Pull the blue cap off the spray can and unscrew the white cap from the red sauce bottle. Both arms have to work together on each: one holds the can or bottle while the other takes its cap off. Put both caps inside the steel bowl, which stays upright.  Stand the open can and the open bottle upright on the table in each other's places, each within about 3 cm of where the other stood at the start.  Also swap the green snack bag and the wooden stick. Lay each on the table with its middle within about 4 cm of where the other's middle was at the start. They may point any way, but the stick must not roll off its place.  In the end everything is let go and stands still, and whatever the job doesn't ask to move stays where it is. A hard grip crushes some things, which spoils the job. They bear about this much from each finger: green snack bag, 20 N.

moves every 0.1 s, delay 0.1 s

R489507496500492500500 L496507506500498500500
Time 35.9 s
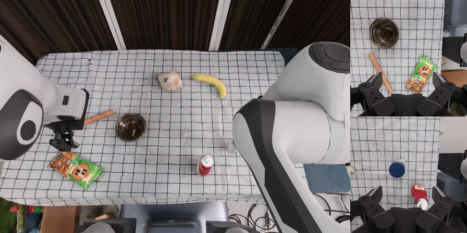C567 R554642295500600500498500400085e552557176 L428641298501600501499501400085e426558179

R478513491500484500500 L491515511500496500500
R462524484500475500493 L483529522500494500494
R454529481501469500493 L478537529500492500494
R451531480501468501491 L476541533499491501491
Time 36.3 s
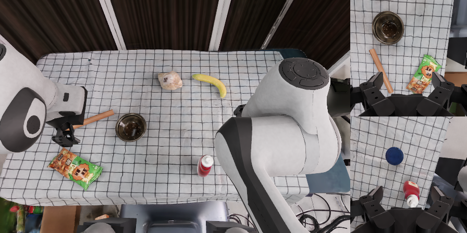C567 R543648290501600499528499404080e555558174 L423649304501600501506501400081e426555188

R453529481500468501500 L476541533499490501495
R467520487500477501494 L476539534500490501492
R478514492500486500500 L475540533500491500495
R492506498500493500500 L475540533500490500493
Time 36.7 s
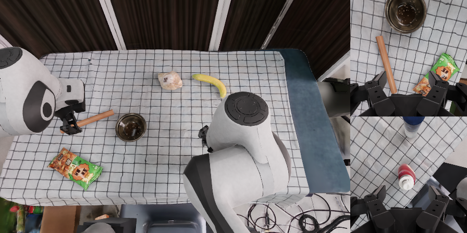C567 R526659283500600500563500422073e562559174 L412667317500600500521500402070e425550212

R496502499 L477540534500490500500
L479536531500491500492
L480534528500492500500
L487522519500495500500
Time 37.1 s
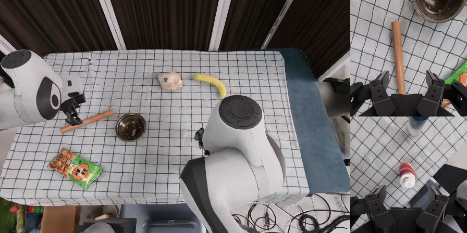C567 R525660283500600500566500425072e562559175 L402684330500600500535500406062e423552235

L493513512500497500500
L499503504
hold
hold
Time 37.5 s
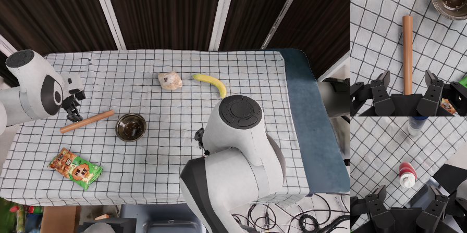C567 R525660283500600500566500425072e562558175 L400688334500600500538500408060e421555243

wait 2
R500510500 L499514500
R500520500 L498527500
R499533500 L498546501
R498538499 L498553501
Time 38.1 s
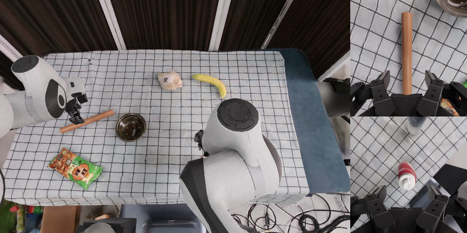C567 R525665282500600499566499425072e561557178 L399696333500600500539500408060e421557248

R498531500500500500460 L499543502500501500460
R498522500501500500460 L499529502500501500460
R499507501501500501460 L499508503500500500460
R499502499501500501460 L500500501500500499460
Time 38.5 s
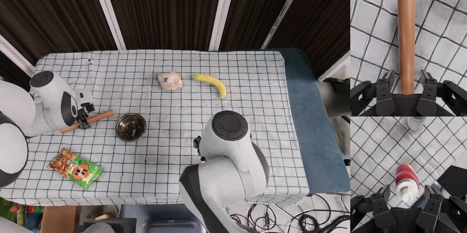C567 R524677282500600499566499425055e558554186 L398712333500600499538499408041e419564260

R500499500500500500460 L500498501501500499464
R500500500500500500460 L501499500500500500473
R500500500500500500464 L501500500500500500477
R500500500500500500464 L501500500500500500478
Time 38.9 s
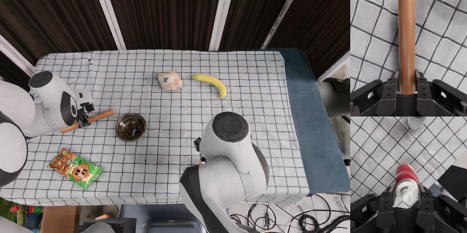C567 R524677282500600500566500425036e559554186 L398712334500600500538500408022e419564260

R500500500500500500464 L499499500500500500478
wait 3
R499493503500503500490 L500487500
R498485506500506500490 L500474500
R495486519500519500490 L502463502
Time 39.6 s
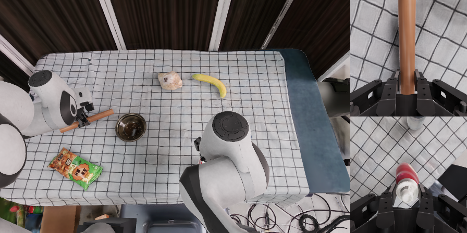C567 R524676283500600500564500423036e558554187 L398709334500600500538500408022e419563258

R493492528500531500490 L504463504500501500490
R490501534499534499490 L510479518500514500490
R488501536500535500490 L515491529499525501490
R489497536501536500490 L521501541499530500490
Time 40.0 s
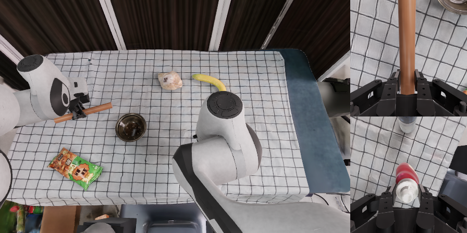C567 R521673294500600499523499403036e552551196 L401696339500600500524500403022e421559251

R490498534500536500490 L523502546500532500490
R491501529499532499490 L517505537500526500490
R491502526500528500490 L510511526499520500490
R496506515501515499490 L504527512499510500490
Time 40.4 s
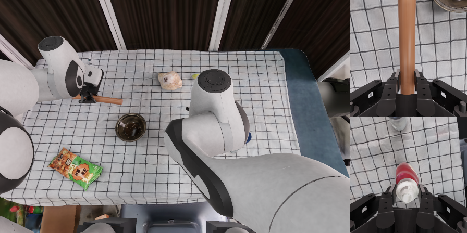C567 R517674307499600499472499404036e547550209 L410698355500600500482500402022e421565262

R498511507501504500490 L501537507
R499509502 L500535502
R499502503 L500524502
L500506503
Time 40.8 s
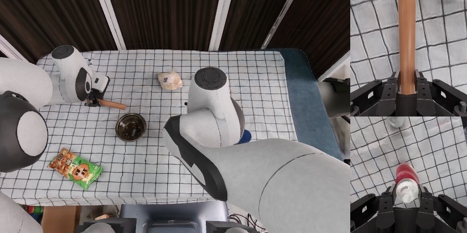C567 R516677310500600500463500407036e546550215 L410711357500600499476499403022e420572270

hold
hold
hold
hold
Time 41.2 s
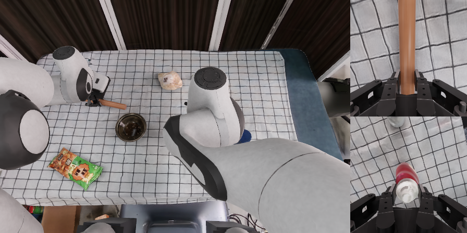C567 R516677310500600500463500407036e546550215 L410712357500600499476499403022e420572271

R500500499499500500528 L501500500500500500522
R500499499500500500528 L500499500500500500522
R500485500500500500528 L500485500500500500522
R500472500500500500521 L500472500500500500513
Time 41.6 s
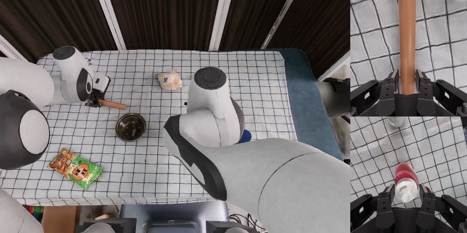C567 R516676310499600500463500407047e546550214 L410711358500600499477499403035e420571270

R509464499499498502513 L499459493
R518468498500497505505 L498457487
R537485499500494513505 L493472470500503500500
R548496498501491518505 L490486457500505500500
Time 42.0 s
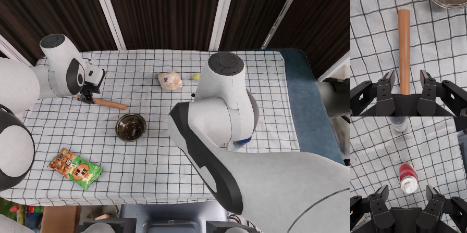C567 R521664310494600500467498406065e548550206 L410695354500600499476499403044e421564260

R558502498501490522507 L487498443500505500508
R557500499501489522500 L487498442501505500508
R555499499501489522507 L487495441501505499509
R556500501501489522500 L487496441501505499500
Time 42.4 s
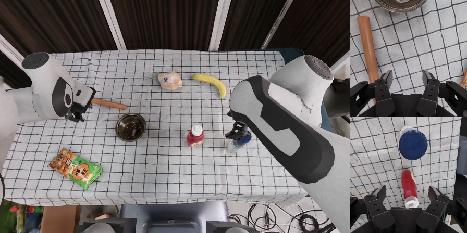C567 R545663309464593499483492402074e555550206 L405693331500600499469499405053e422555244

R555505500501488523508 L488497442501505500506
R554508500500487525505 L488497443501506500500
R545522501500486526506 L487496442501506500508
R535532501501485527500 L486496442501505500500
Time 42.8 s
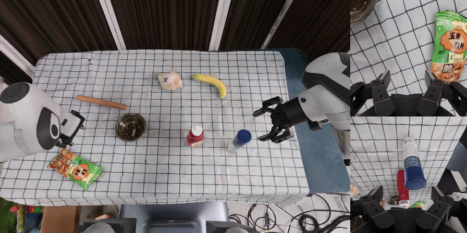C567 R567667308434575491504491400083e562553227 L400691307500600499461499408060e424551224

R517545501501486526500 L487497446501505500506
R508548500501488524500 L489497452501504500500
R501536501501492517500 L492497468500503500500
R499522502500494510500 L495498481
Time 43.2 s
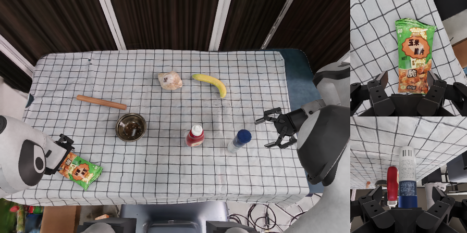C567 R574686308415547477524498403085e570569261 L395690285500600500456500410067e427550205

R500503502500497504500 L499500495
R501497500
R502498498
R501499498
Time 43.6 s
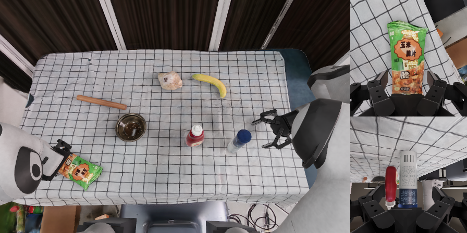C567 R573690308413541475528500404085e573576267 L395689282500600499455499411067e429551201

R500499498
R501499498
hold
hold
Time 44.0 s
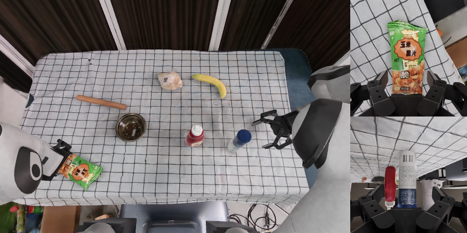C567 R573690308413541474528500404085e573576267 L395689282500600500455500411067e428551201

hold
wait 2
L500512500
L500524500
L500540500
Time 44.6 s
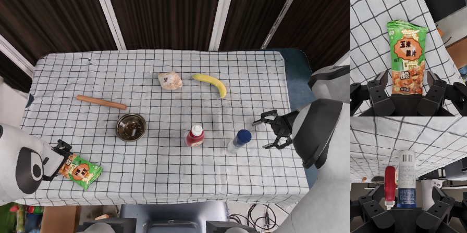C567 R574689308413541474528499404085e573576267 L394692282500600500455500411067e427551205

L500546502
L500538502
L500526503501501500500
L500508503
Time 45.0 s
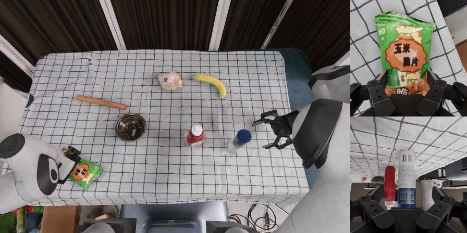C567 R574689308413541474528499404085e573576267 L394709282500600499454499411067e419551228

L501502500
hold
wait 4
L501501501
L501502503
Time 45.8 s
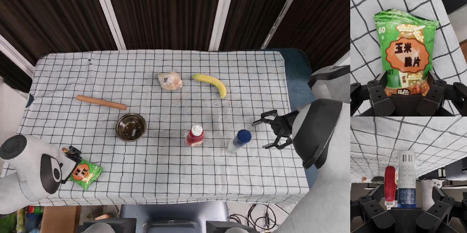C567 R574689308413541474528499404085e573576267 L394710282500600500454500411067e418552232

L501502510
L501501517
L502501528
L503501535
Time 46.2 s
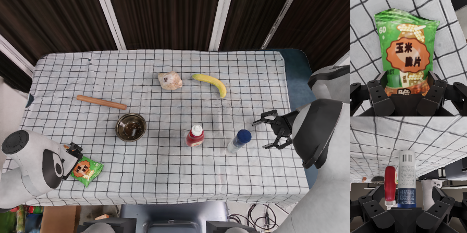C567 R574689308413541474528499404085e573576267 L395711287500600500454500411067e418553235

L504501544
L504501547
L504501549
L504501548
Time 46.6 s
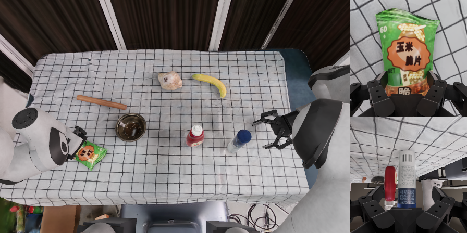C567 R574689308413541474528499404085e573576267 L396711305500600500454500411067e419556244

L504501548
L503501547
L503501542
L503501536
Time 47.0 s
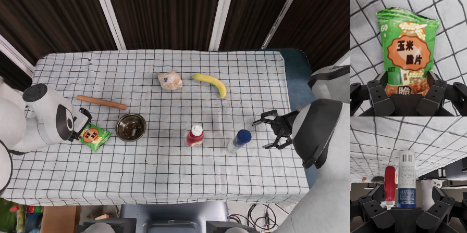C567 R574689308413541474528499404085e573576267 L398711324500600500454500411067e419560254

L502501525
L501501518
L500501508
L500500503
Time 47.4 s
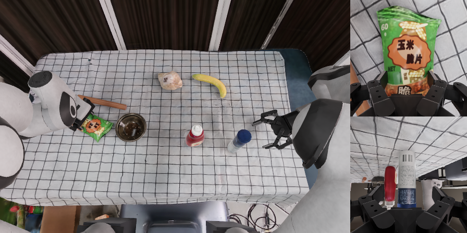C567 R574689308413541474528499404085e573576267 L398711333500600500454500411067e419563259

hold
hold
L500488500
L500476500
L502462505
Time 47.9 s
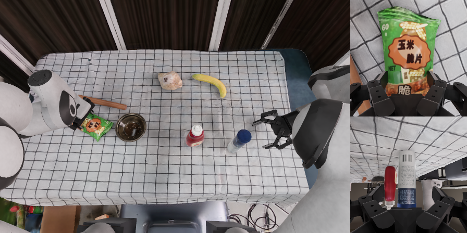C567 R574689308413541474528499404085e573576267 L399708334500600500454500411067e419562257

L504458509499499500500
L512469524499493500500
L518480536499488500500
L522490544500488501494
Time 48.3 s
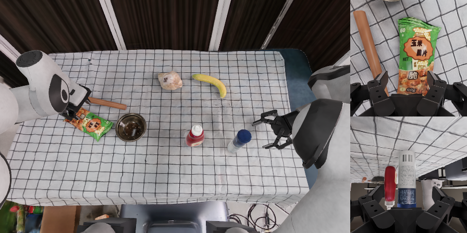C567 R574689308413541474528499404085e573576267 L402693340501600500461500408067e421558251

L521492544500488501494
L514493533500491500495
L508495522499494500500
L502498509499497500500
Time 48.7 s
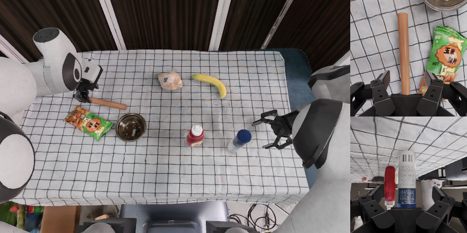C567 R574689308413541474528499404085e573576267 L410690356500600500475500403060e424562258

L501499503
hold
hold
hold
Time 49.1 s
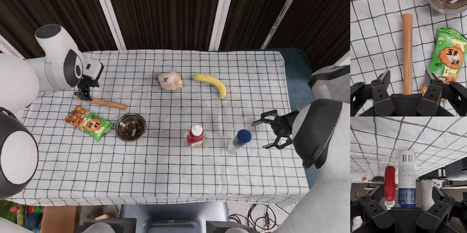C567 R574689308413541474528499404085e573576267 L411690357500600499476499403059e424563260

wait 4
R489505497
R478511494
R464518490 L500513500
R459520489 L500526500
R467516491501501499460 L501545500
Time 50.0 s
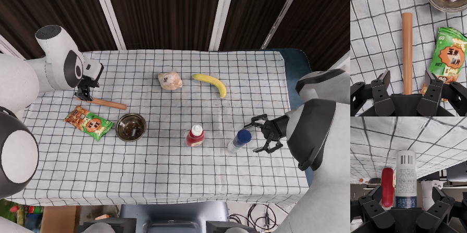C567 R563695305413541473529499404085e570575267 L410693357500600499476499403059e424564261

R477511494501501499460 L502552502
R491504498501501500460 L502541502501500500460
R497500500500500500460 L501527502501500500460
R501499502500500500460 L500508502500500499460
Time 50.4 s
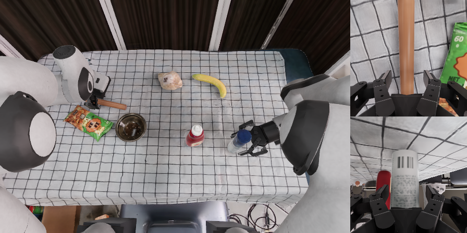C567 R555699302413542474528500404059e567574267 L411711357499600499476499403050e423572270

R500499501500500500460 L501501501500499499460
R500500500500500500460 L500500501500500499465
R500500500500500500460 L501501500500500500475
R500500500500500500460 L501501500500500500478
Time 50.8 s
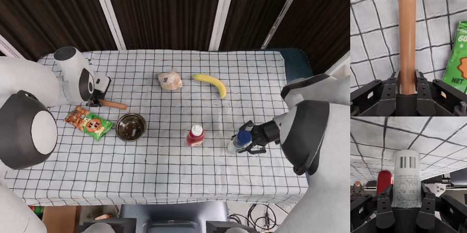C567 R555699302413542474528500404043e567574267 L411712358500600500477500403022e423573271

R500500500500500500460 L501501500500500500478
L501501500500500500478
R494493497 L501486499
R489486493 L501471499
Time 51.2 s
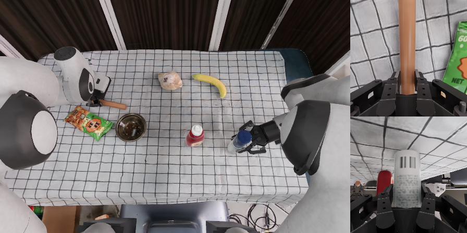C567 R555699302413542474528500404043e567573266 L411712358500600500477500403022e423572270

R472487483 L498458493
R460494475 L495459487
R450502470 L491480467
R451502471 L489494452
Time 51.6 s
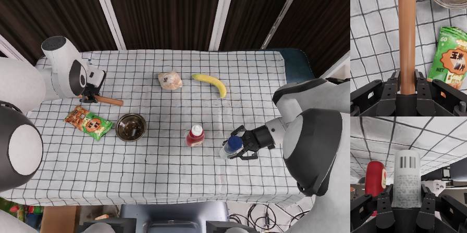C567 R543695294413542473529499404043e563566259 L410698354500600500477500403022e423564261

R455498475 L485501440
R457498475 L484497439
R472506484 L485496439
R486513492 L485498438
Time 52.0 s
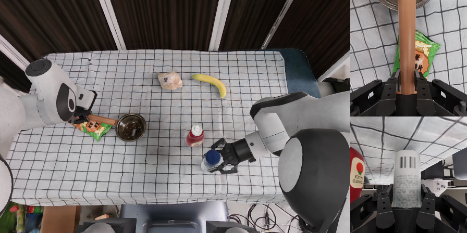C567 R523696281413542473529499404043e557561253 L404697326500600499477499403022e422556244

R498509502 L485499439
R499502502 L484498439
R499499502 L485497439
L485498439
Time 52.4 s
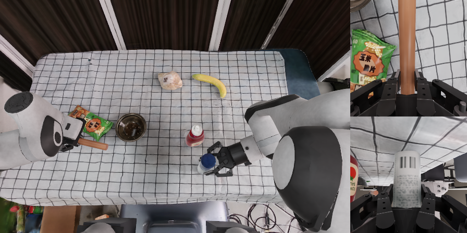C567 R522699281413542474529500404043e557562254 L399697303500600499477499403022e422551228

L487502449
L489506460
L494521479
L497534491
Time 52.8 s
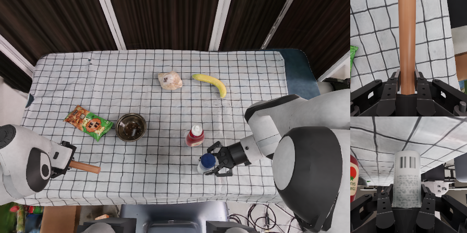C567 R522699281413542474528500404043e557562254 L395700283500600500477500403022e422550216

L499536501
L499528503
L498509504
hold
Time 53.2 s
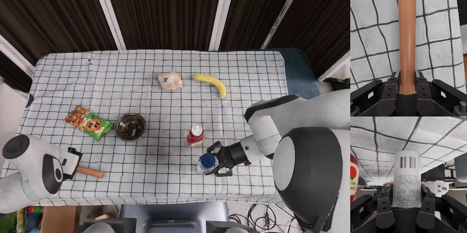C567 R522698281413542474528500404043e556562254 L395712282500600499477499403022e418552234

L500500500
L500500500
hold
hold
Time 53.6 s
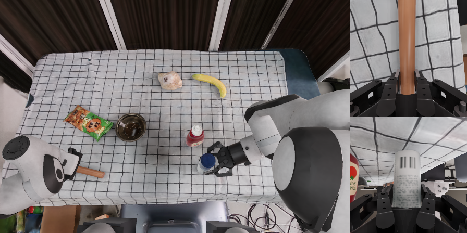C567 R522698281413542474528500404043e556562254 L395712282500600500477500403022e418552234

hold
hold
hold
hold
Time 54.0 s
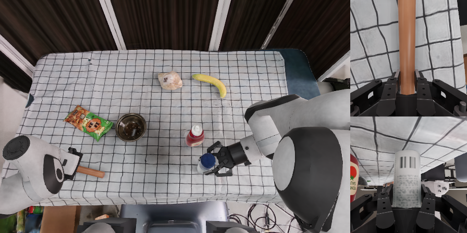C567 R522698281413542474528500404043e556562254 L395712282500600500477500403022e418552234

hold
L500499500499500500522
L500498500499500500522
L500484501500500500522
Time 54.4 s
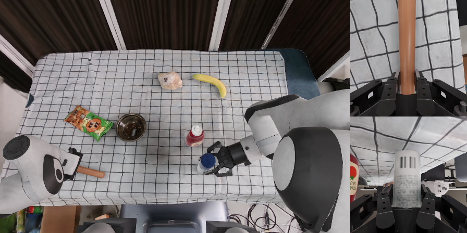C567 R522698281413542474528500404043e556562254 L395712282500600499477499403026e418552231

L500472500500500500513
L510456501500501500505
L520451503
L540461509499506500500
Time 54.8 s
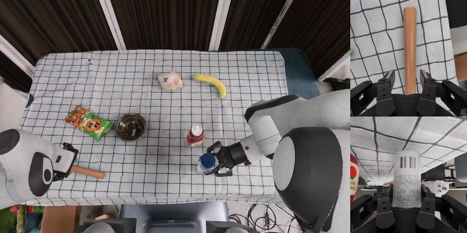C567 R522698281413542474528500404043e556562254 L398698283500600500476500403044e421550213

L552474513499510500500
L560487516499510499500
L559489517500509500500
L557488515500509500500
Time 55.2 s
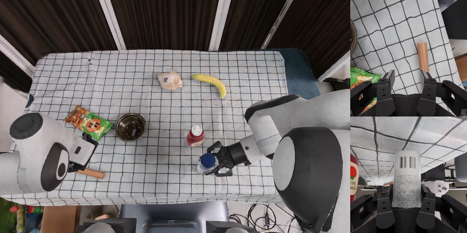C567 R522698281413542474528500404043e556562254 L419688289499600500463500407045e425551198

L558489514500509500500
L559488511499508499500
L560489509499508499500
L560488504499509500500
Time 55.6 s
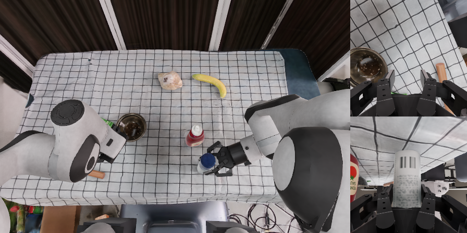C567 R522698281413542474528500404043e556562254 L443682294500600500450500413045e424551200

L560488501499508500500
L559487497499509500505
L560487496499510500505
L560487492499510500509
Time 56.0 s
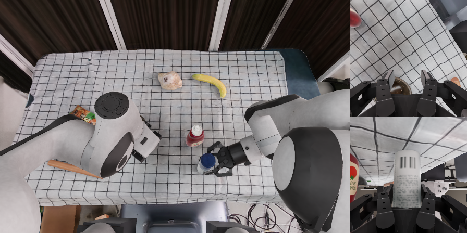C567 R522698281413542474528500404043e556562254 L468676295499600500438500422048e426550204

L560487491499510500506
L559487489499510500509
L558487487499510500506
L558487485499509499509
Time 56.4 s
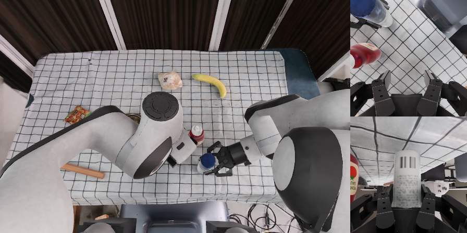C567 R522698281413542474528500404043e556562254 L493670291499600500426499432059e430550209

L557487484499509500505
L553488485499509500507
L550489486500508500500
L533493491500505500506
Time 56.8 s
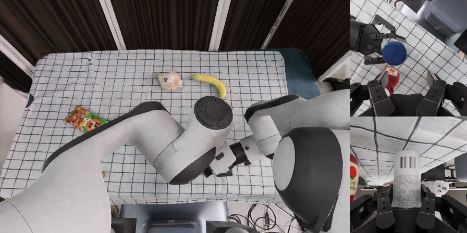C567 R522698281413542474528500404043e556562254 L517664284500600500418500443069e435550214

L520497494500503501500
L507500499
L503501500
L501501499
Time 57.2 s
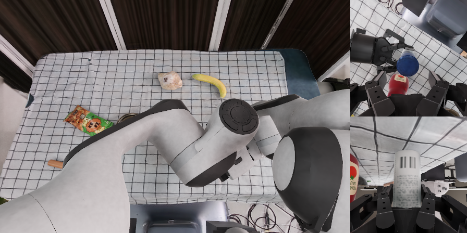C567 R522698281413542474528500404043e556562254 L524663283499600500415500447072e438550218

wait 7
L500517500
L500534500
L500542500500500499460
L501536501500500499460
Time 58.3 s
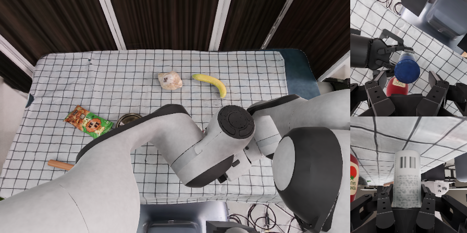C567 R522698281413542474528500404043e556562254 L524672282499600499415499447070e440551221

L500515502501500500460
L500503501501500500460
L500497500500500500460
L500497500500500500460
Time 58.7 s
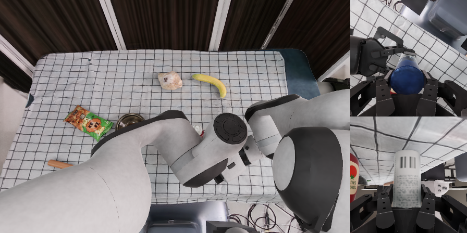C567 R522698281413542474528500404043e557562254 L524679282499600500415499447046e443552225

R501502499 L500498500500500500460
R501502500 L501498500500500500460
R501502500 L501498500
L501498500
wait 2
L500492500
R501502500 L500485500
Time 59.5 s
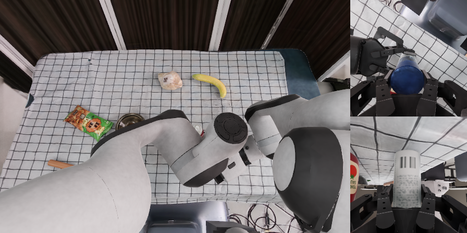C567 R522698281413541474528500404043e556562254 L524678282499600499415499447046e443552225

R501503500 L500478500
R501503499 L500477500
R498499499 L494481501
L491479504
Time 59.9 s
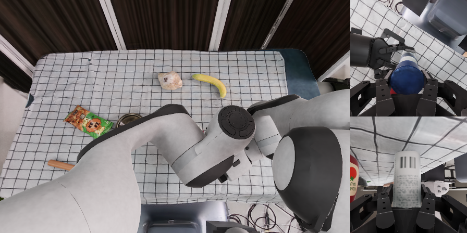C567 R522699281413542474528500404043e556562254 L525669282499600500415500447046e440551220

L476489513500503500490
L464505519500504500490
L451524526499504500490
L448524530499505500490
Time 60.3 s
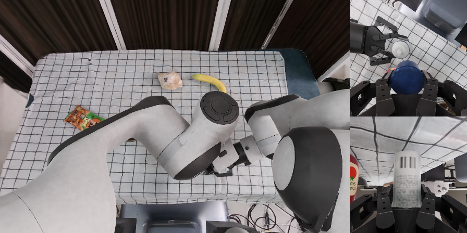C567 R522698281413542474528500404043e556562254 L514665289499600500413499450046e435550216

R500500500500500500540 L447520531500505500490
R501499501500500500540 L447520530500505500490
R502499501500500500540 L447522529500506500490
R503499500500500500535 L447523530500506500490
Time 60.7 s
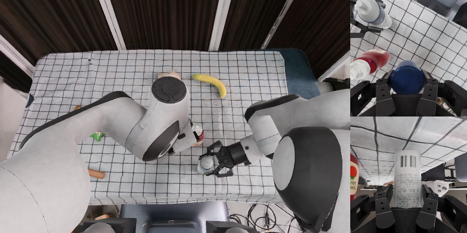C567 R522698282413542474528500404055e557562254 L492672301500600500410499456046e433550218

R513495502500500500526 L448522531500505500490
R524490505500500499518 L448522530500505500490
R532484517500500499509 L448522530500506500490
R532482523 L447522530500506501490
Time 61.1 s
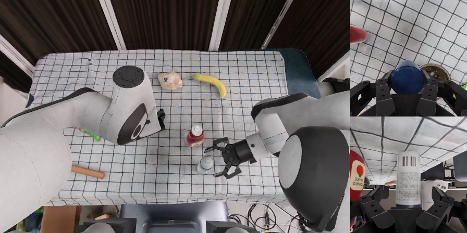C567 R529695284413542475528500404085e558562253 L470680314500600500407500464046e432550225

R518490538 L453521527500505501490
R506497547 L459518524500504500490
R496502551 L474513514
R495501551 L484509508500502500490
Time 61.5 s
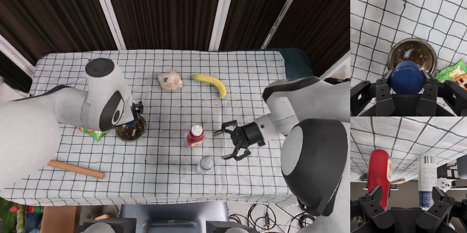C567 R535691301413542474528500404085e560564257 L451686325500600500405500469046e431552234

R498500537 L496506501
R499500525 L498505499
R500501509 L498505498
R501501503 L498505498
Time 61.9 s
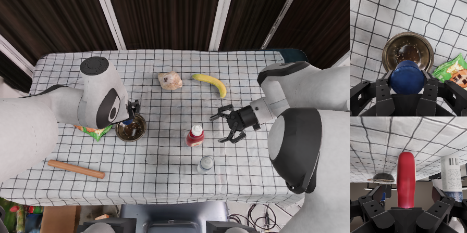C567 R533691315413542474529500404085e560569263 L449687327500600500404500471046e431552235

L498505498
L498505498
L499504499
hold
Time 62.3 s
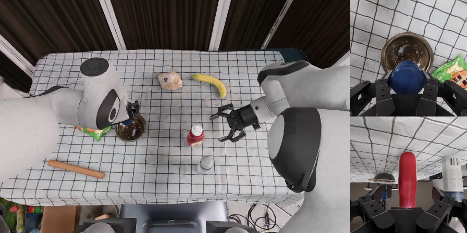C567 R533691315413542474528500404085e560570264 L448688326500600500404500471046e431553236

hold
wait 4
L500513500
L501525500
L502542499
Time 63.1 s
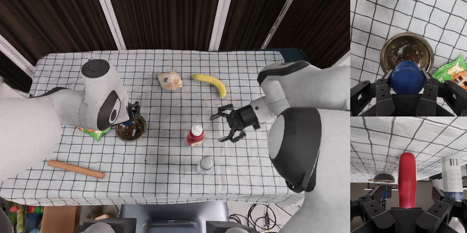C567 R533691315413542474528500404085e560570264 L448691326500600500404500471046e432554238

L503547500
L503535500
L502521501
L501504501
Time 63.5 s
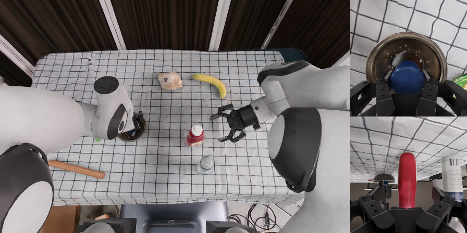C567 R533691315413542474528500404085e560570264 L449708326499600500404499471046e435559251

hold
hold
hold
R488505496 L501499500500499500514
R476511493 L501498500500500500512
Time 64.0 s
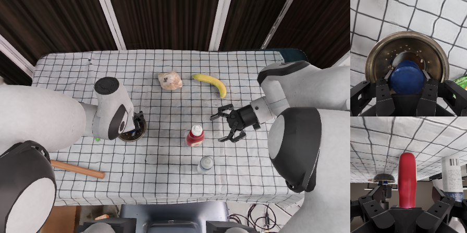C567 R533691315413542474528500404085e559570264 L449708326499600500404499471046e435559251

R462518490 L500485500500500500512
R458520489 L500473500500500500505
R466516491500501500460 L501454499
R476512494500501500460 L502446497
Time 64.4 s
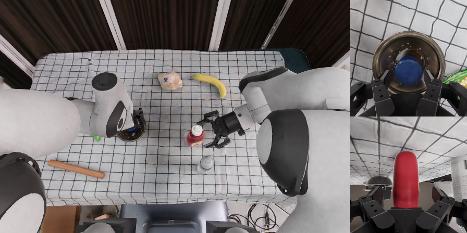C567 R518698310413542473529499404083e555570265 L449701326500600501404500471058e434556246

R491504499501501500460 L517450493499497500500
R498501501501501500460 L531460490499495500500
R501500501501500501460 L548475488499494501500
R500499501500500501460 L552481487499492501500
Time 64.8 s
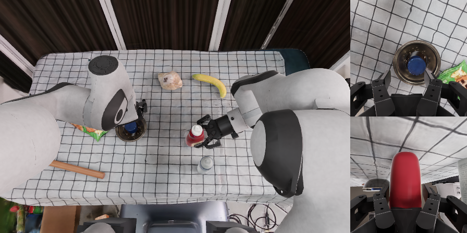C567 R514701309413543474528500404051e554571265 L459681324500600500406500466058e432551231

R500500500500500500460 L553483487499491500505
R500500500500500500460 L552482487500492500505
R500500500500500500460 L552481486500492500505
L553481486500492501500
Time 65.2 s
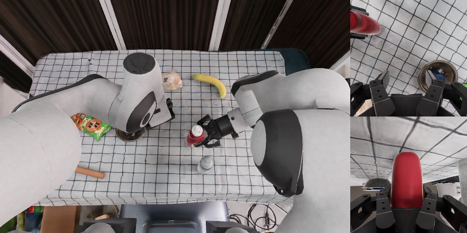C567 R514701309413542474528500404046e554571266 L482674318500600500411500455063e435551228

L553482487499492501500
L553483488499492501500
L549485489500492500500
L544485490500493500500
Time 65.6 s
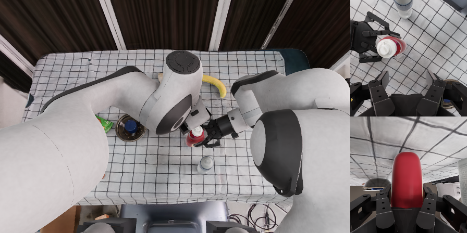C567 R514701309413542474528500404046e554571266 L505666312500600500417500445065e438552228

L527490494500495501500
L516494498500497501500
L504499500
hold
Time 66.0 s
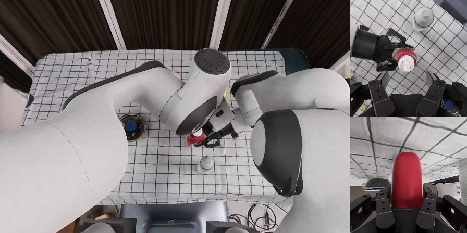C567 R514701309413542474528500404046e554571266 L516663310500600500420500440065e441552230

hold
hold
L500516501
L501532501
L503541502500500500460
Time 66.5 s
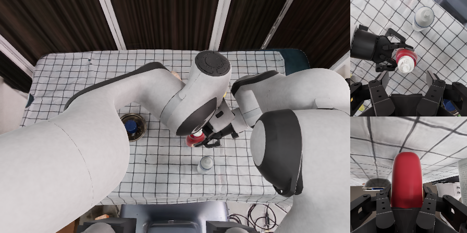C567 R514701309413542474528500404046e554571266 L516666310500600500420500440065e442553231

L504535503500500500460
L502514503500500500460
L501502501500500500460
L500497501501500500460
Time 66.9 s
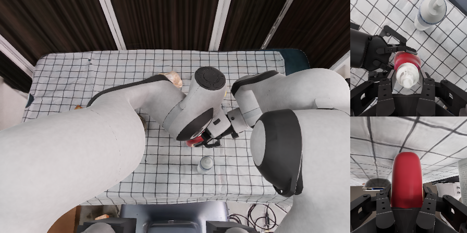C567 R514700309413542474528500404046e554571266 L517678310500600499420499440038e445555238

L500498501501500500464
L500498501501500500464
L500498501500500500464
hold
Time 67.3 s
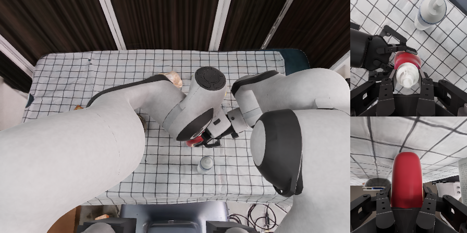C567 R514700309413542474528500404046e554571266 L517678311500600500420499440036e445555238

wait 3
L500499500500489500490
L500499500500478500490
L501499500500465500490
L501499500500454500490
L501499500501452500490
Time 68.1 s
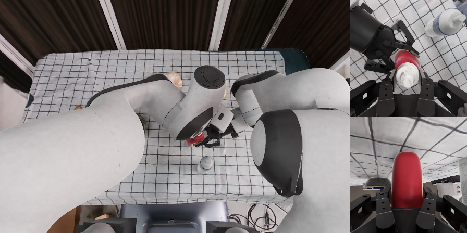C567 R514700310413542474528500404046e554571265 L517677311500600499461499408036e445555237

R500502499 L501498500501453501490
R500502498 L501497501500452500490
R500502498 L501496501500452500490
R500502498 L501496502501452500490
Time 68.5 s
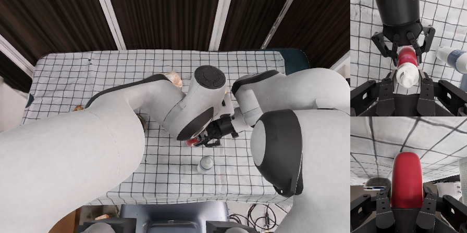C567 R514700310413543475528499404046e554571265 L517676310501600499534499406036e445555236

R499500497 L500498501501452501490
R499499497 L500502501500452501490
R499499498 L499503500500452501490
L499503499500457501490
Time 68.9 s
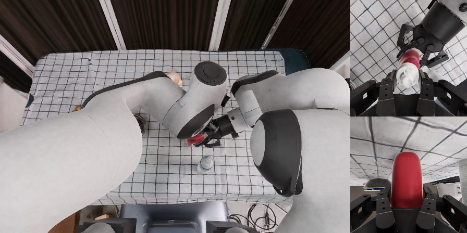C567 R514701309413542474528500404046e554571266 L517674311501600500584499446036e445554235

L500503498500461500490
L499504498500479500490
L499505497500496500490
L499506498
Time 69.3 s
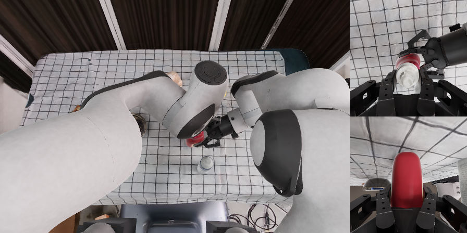C567 R514701309413542474528500404046e554571266 L517673311501600500599499486036e444554235

L499505498
L499505499
L499505498
L500504499
L500503500
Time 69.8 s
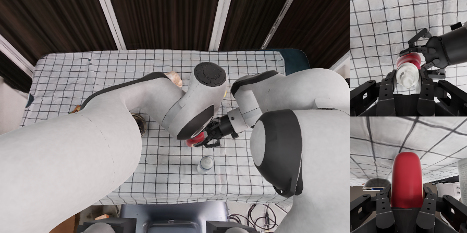C567 R514701309413542474528499404046e554571265 L517674311501600500599499486036e444554235

L500503500
L500503500
L497492501
L494481501499500500490
L476486500493496500490
L462499499488492500490
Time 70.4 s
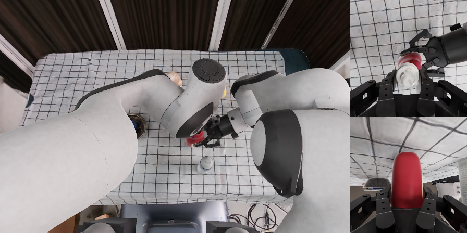C567 R514700309413542474528499404046e554571265 L515670311501600498599499488036e443554234

L447518502484491499490
L444521502483490498490
R505494499 L442519501483490498490
R509487498 L442517502483490498490
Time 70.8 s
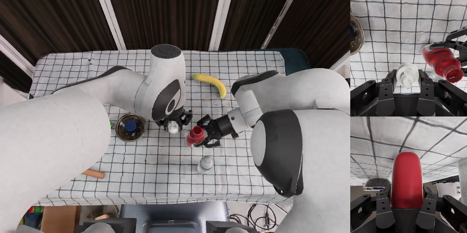C567 R514700309413542474528500404046e554570265 L492676311504597476600497504036e439554237

R526488495 L443518501483489498490
R538495493 L443519503483489498490
R547502491 L446518503484491498490
R547501491 L451516503484491498490
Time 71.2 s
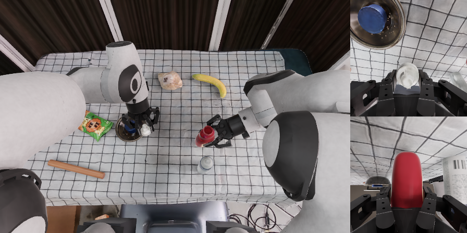C567 R526697307413543475528500404046e558569263 L466684311512588454598498522036e436557246

R547500492 L468510502489494499490
R547499492 L481505502494497499490
R544501492 L497499500
R540502493 L500498499
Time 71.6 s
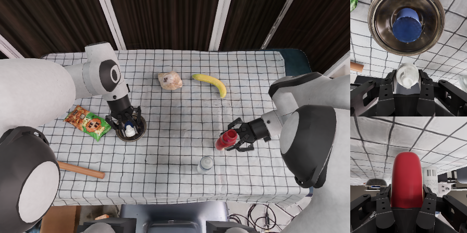C567 R549697304413543475527500404046e566571264 L453689312517581444596500530036e434561255

R523508497
R510513499
R500510499
R499504501
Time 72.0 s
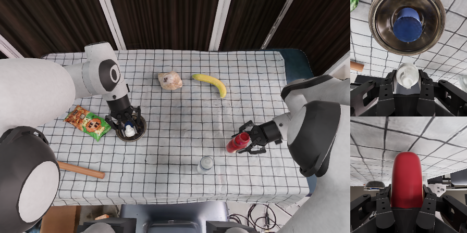C567 R555700302413542474528499404046e569573266 L453689312517581444596500530036e434561255

R500498502
hold
hold
hold
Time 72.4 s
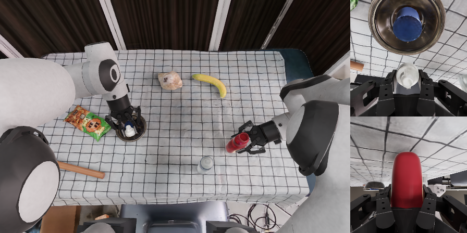C567 R555700303413542474528500404046e569574266 L453689312518581444595500530036e434561255

R501500500500500500539 L500512500
R502500500500500500539 L500525500
R502500500500500500539 L499536502
R502500501500500500532 L499535504
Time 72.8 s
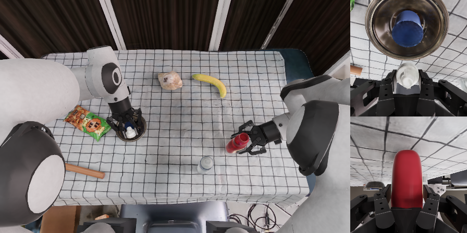C567 R555700303413542474528500404058e569574266 L453695312517581444595500530036e435563258

R513495504500500500523 L497522510
R525489507500500500515 L496513514
R542481511500500500506 L497505510
R549478512 L499501503
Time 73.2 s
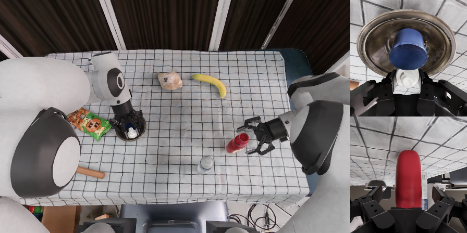C567 R565695306413542475527500404085e572574266 L452704316518581444595500530036e436568265

R540484510
R526490507
R508499502
R502502501
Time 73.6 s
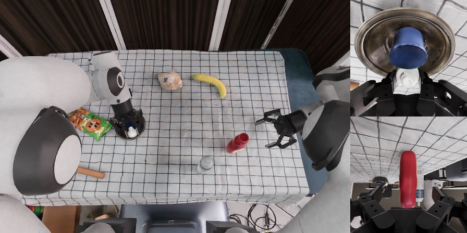C567 R577689309413542475527500404085e577576265 L452704316518581444595500530036e436568266

R500502499
R500502499
R501502499
R501502499
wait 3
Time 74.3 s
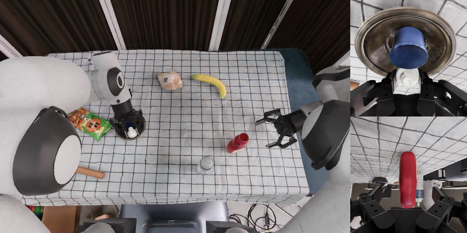C567 R577690309413542475528500404085e577576266 L452704316518581444595500530036e436568266

hold
L500500500500500500514
L500499500500500500511
L499489504500500500511
L498478507
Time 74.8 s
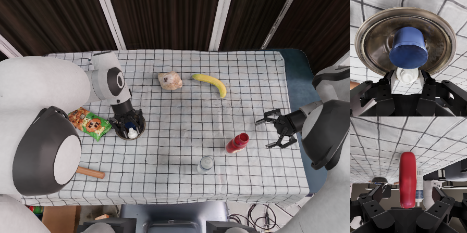C567 R577690309413542475528500404085e577576266 L452703316518581444596500530045e436568265

L497462510
L496454511
L497453510
L497455509
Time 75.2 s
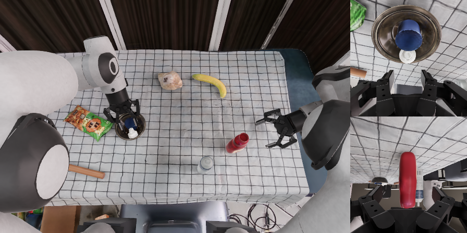C567 R577690309413542475528500404085e577577266 L451688320518581444595500530047e434564260

L498469506
L499479505
L500493502
hold
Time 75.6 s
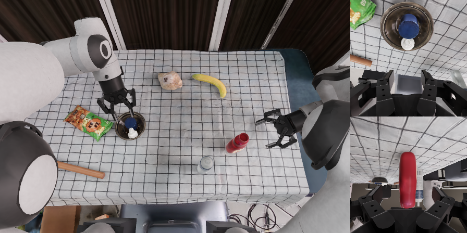C567 R577690309413542475528500404085e577577266 L450675323518581444595500530047e433561256

hold
hold
hold
hold
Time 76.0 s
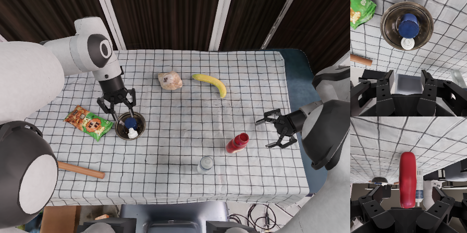C567 R577690309413542475528500404085e577577266 L450675323518581444595500530047e433561256

hold
hold
hold
hold
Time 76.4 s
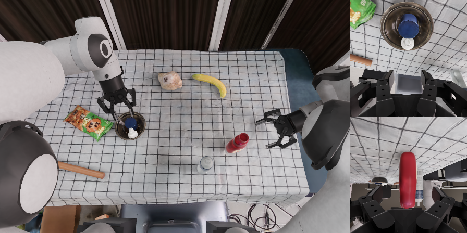C567 R577690309413542475528500404085e577577266 L450675323518581444596500530047e433561256

hold
hold
hold
hold
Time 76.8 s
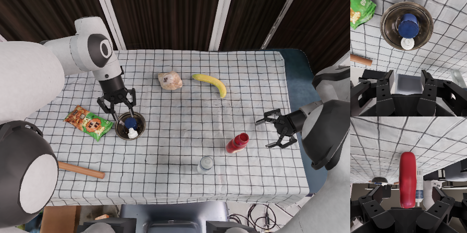C567 R577690309413542475528500404085e577577266 L450675323518581444596500530047e433561256

done
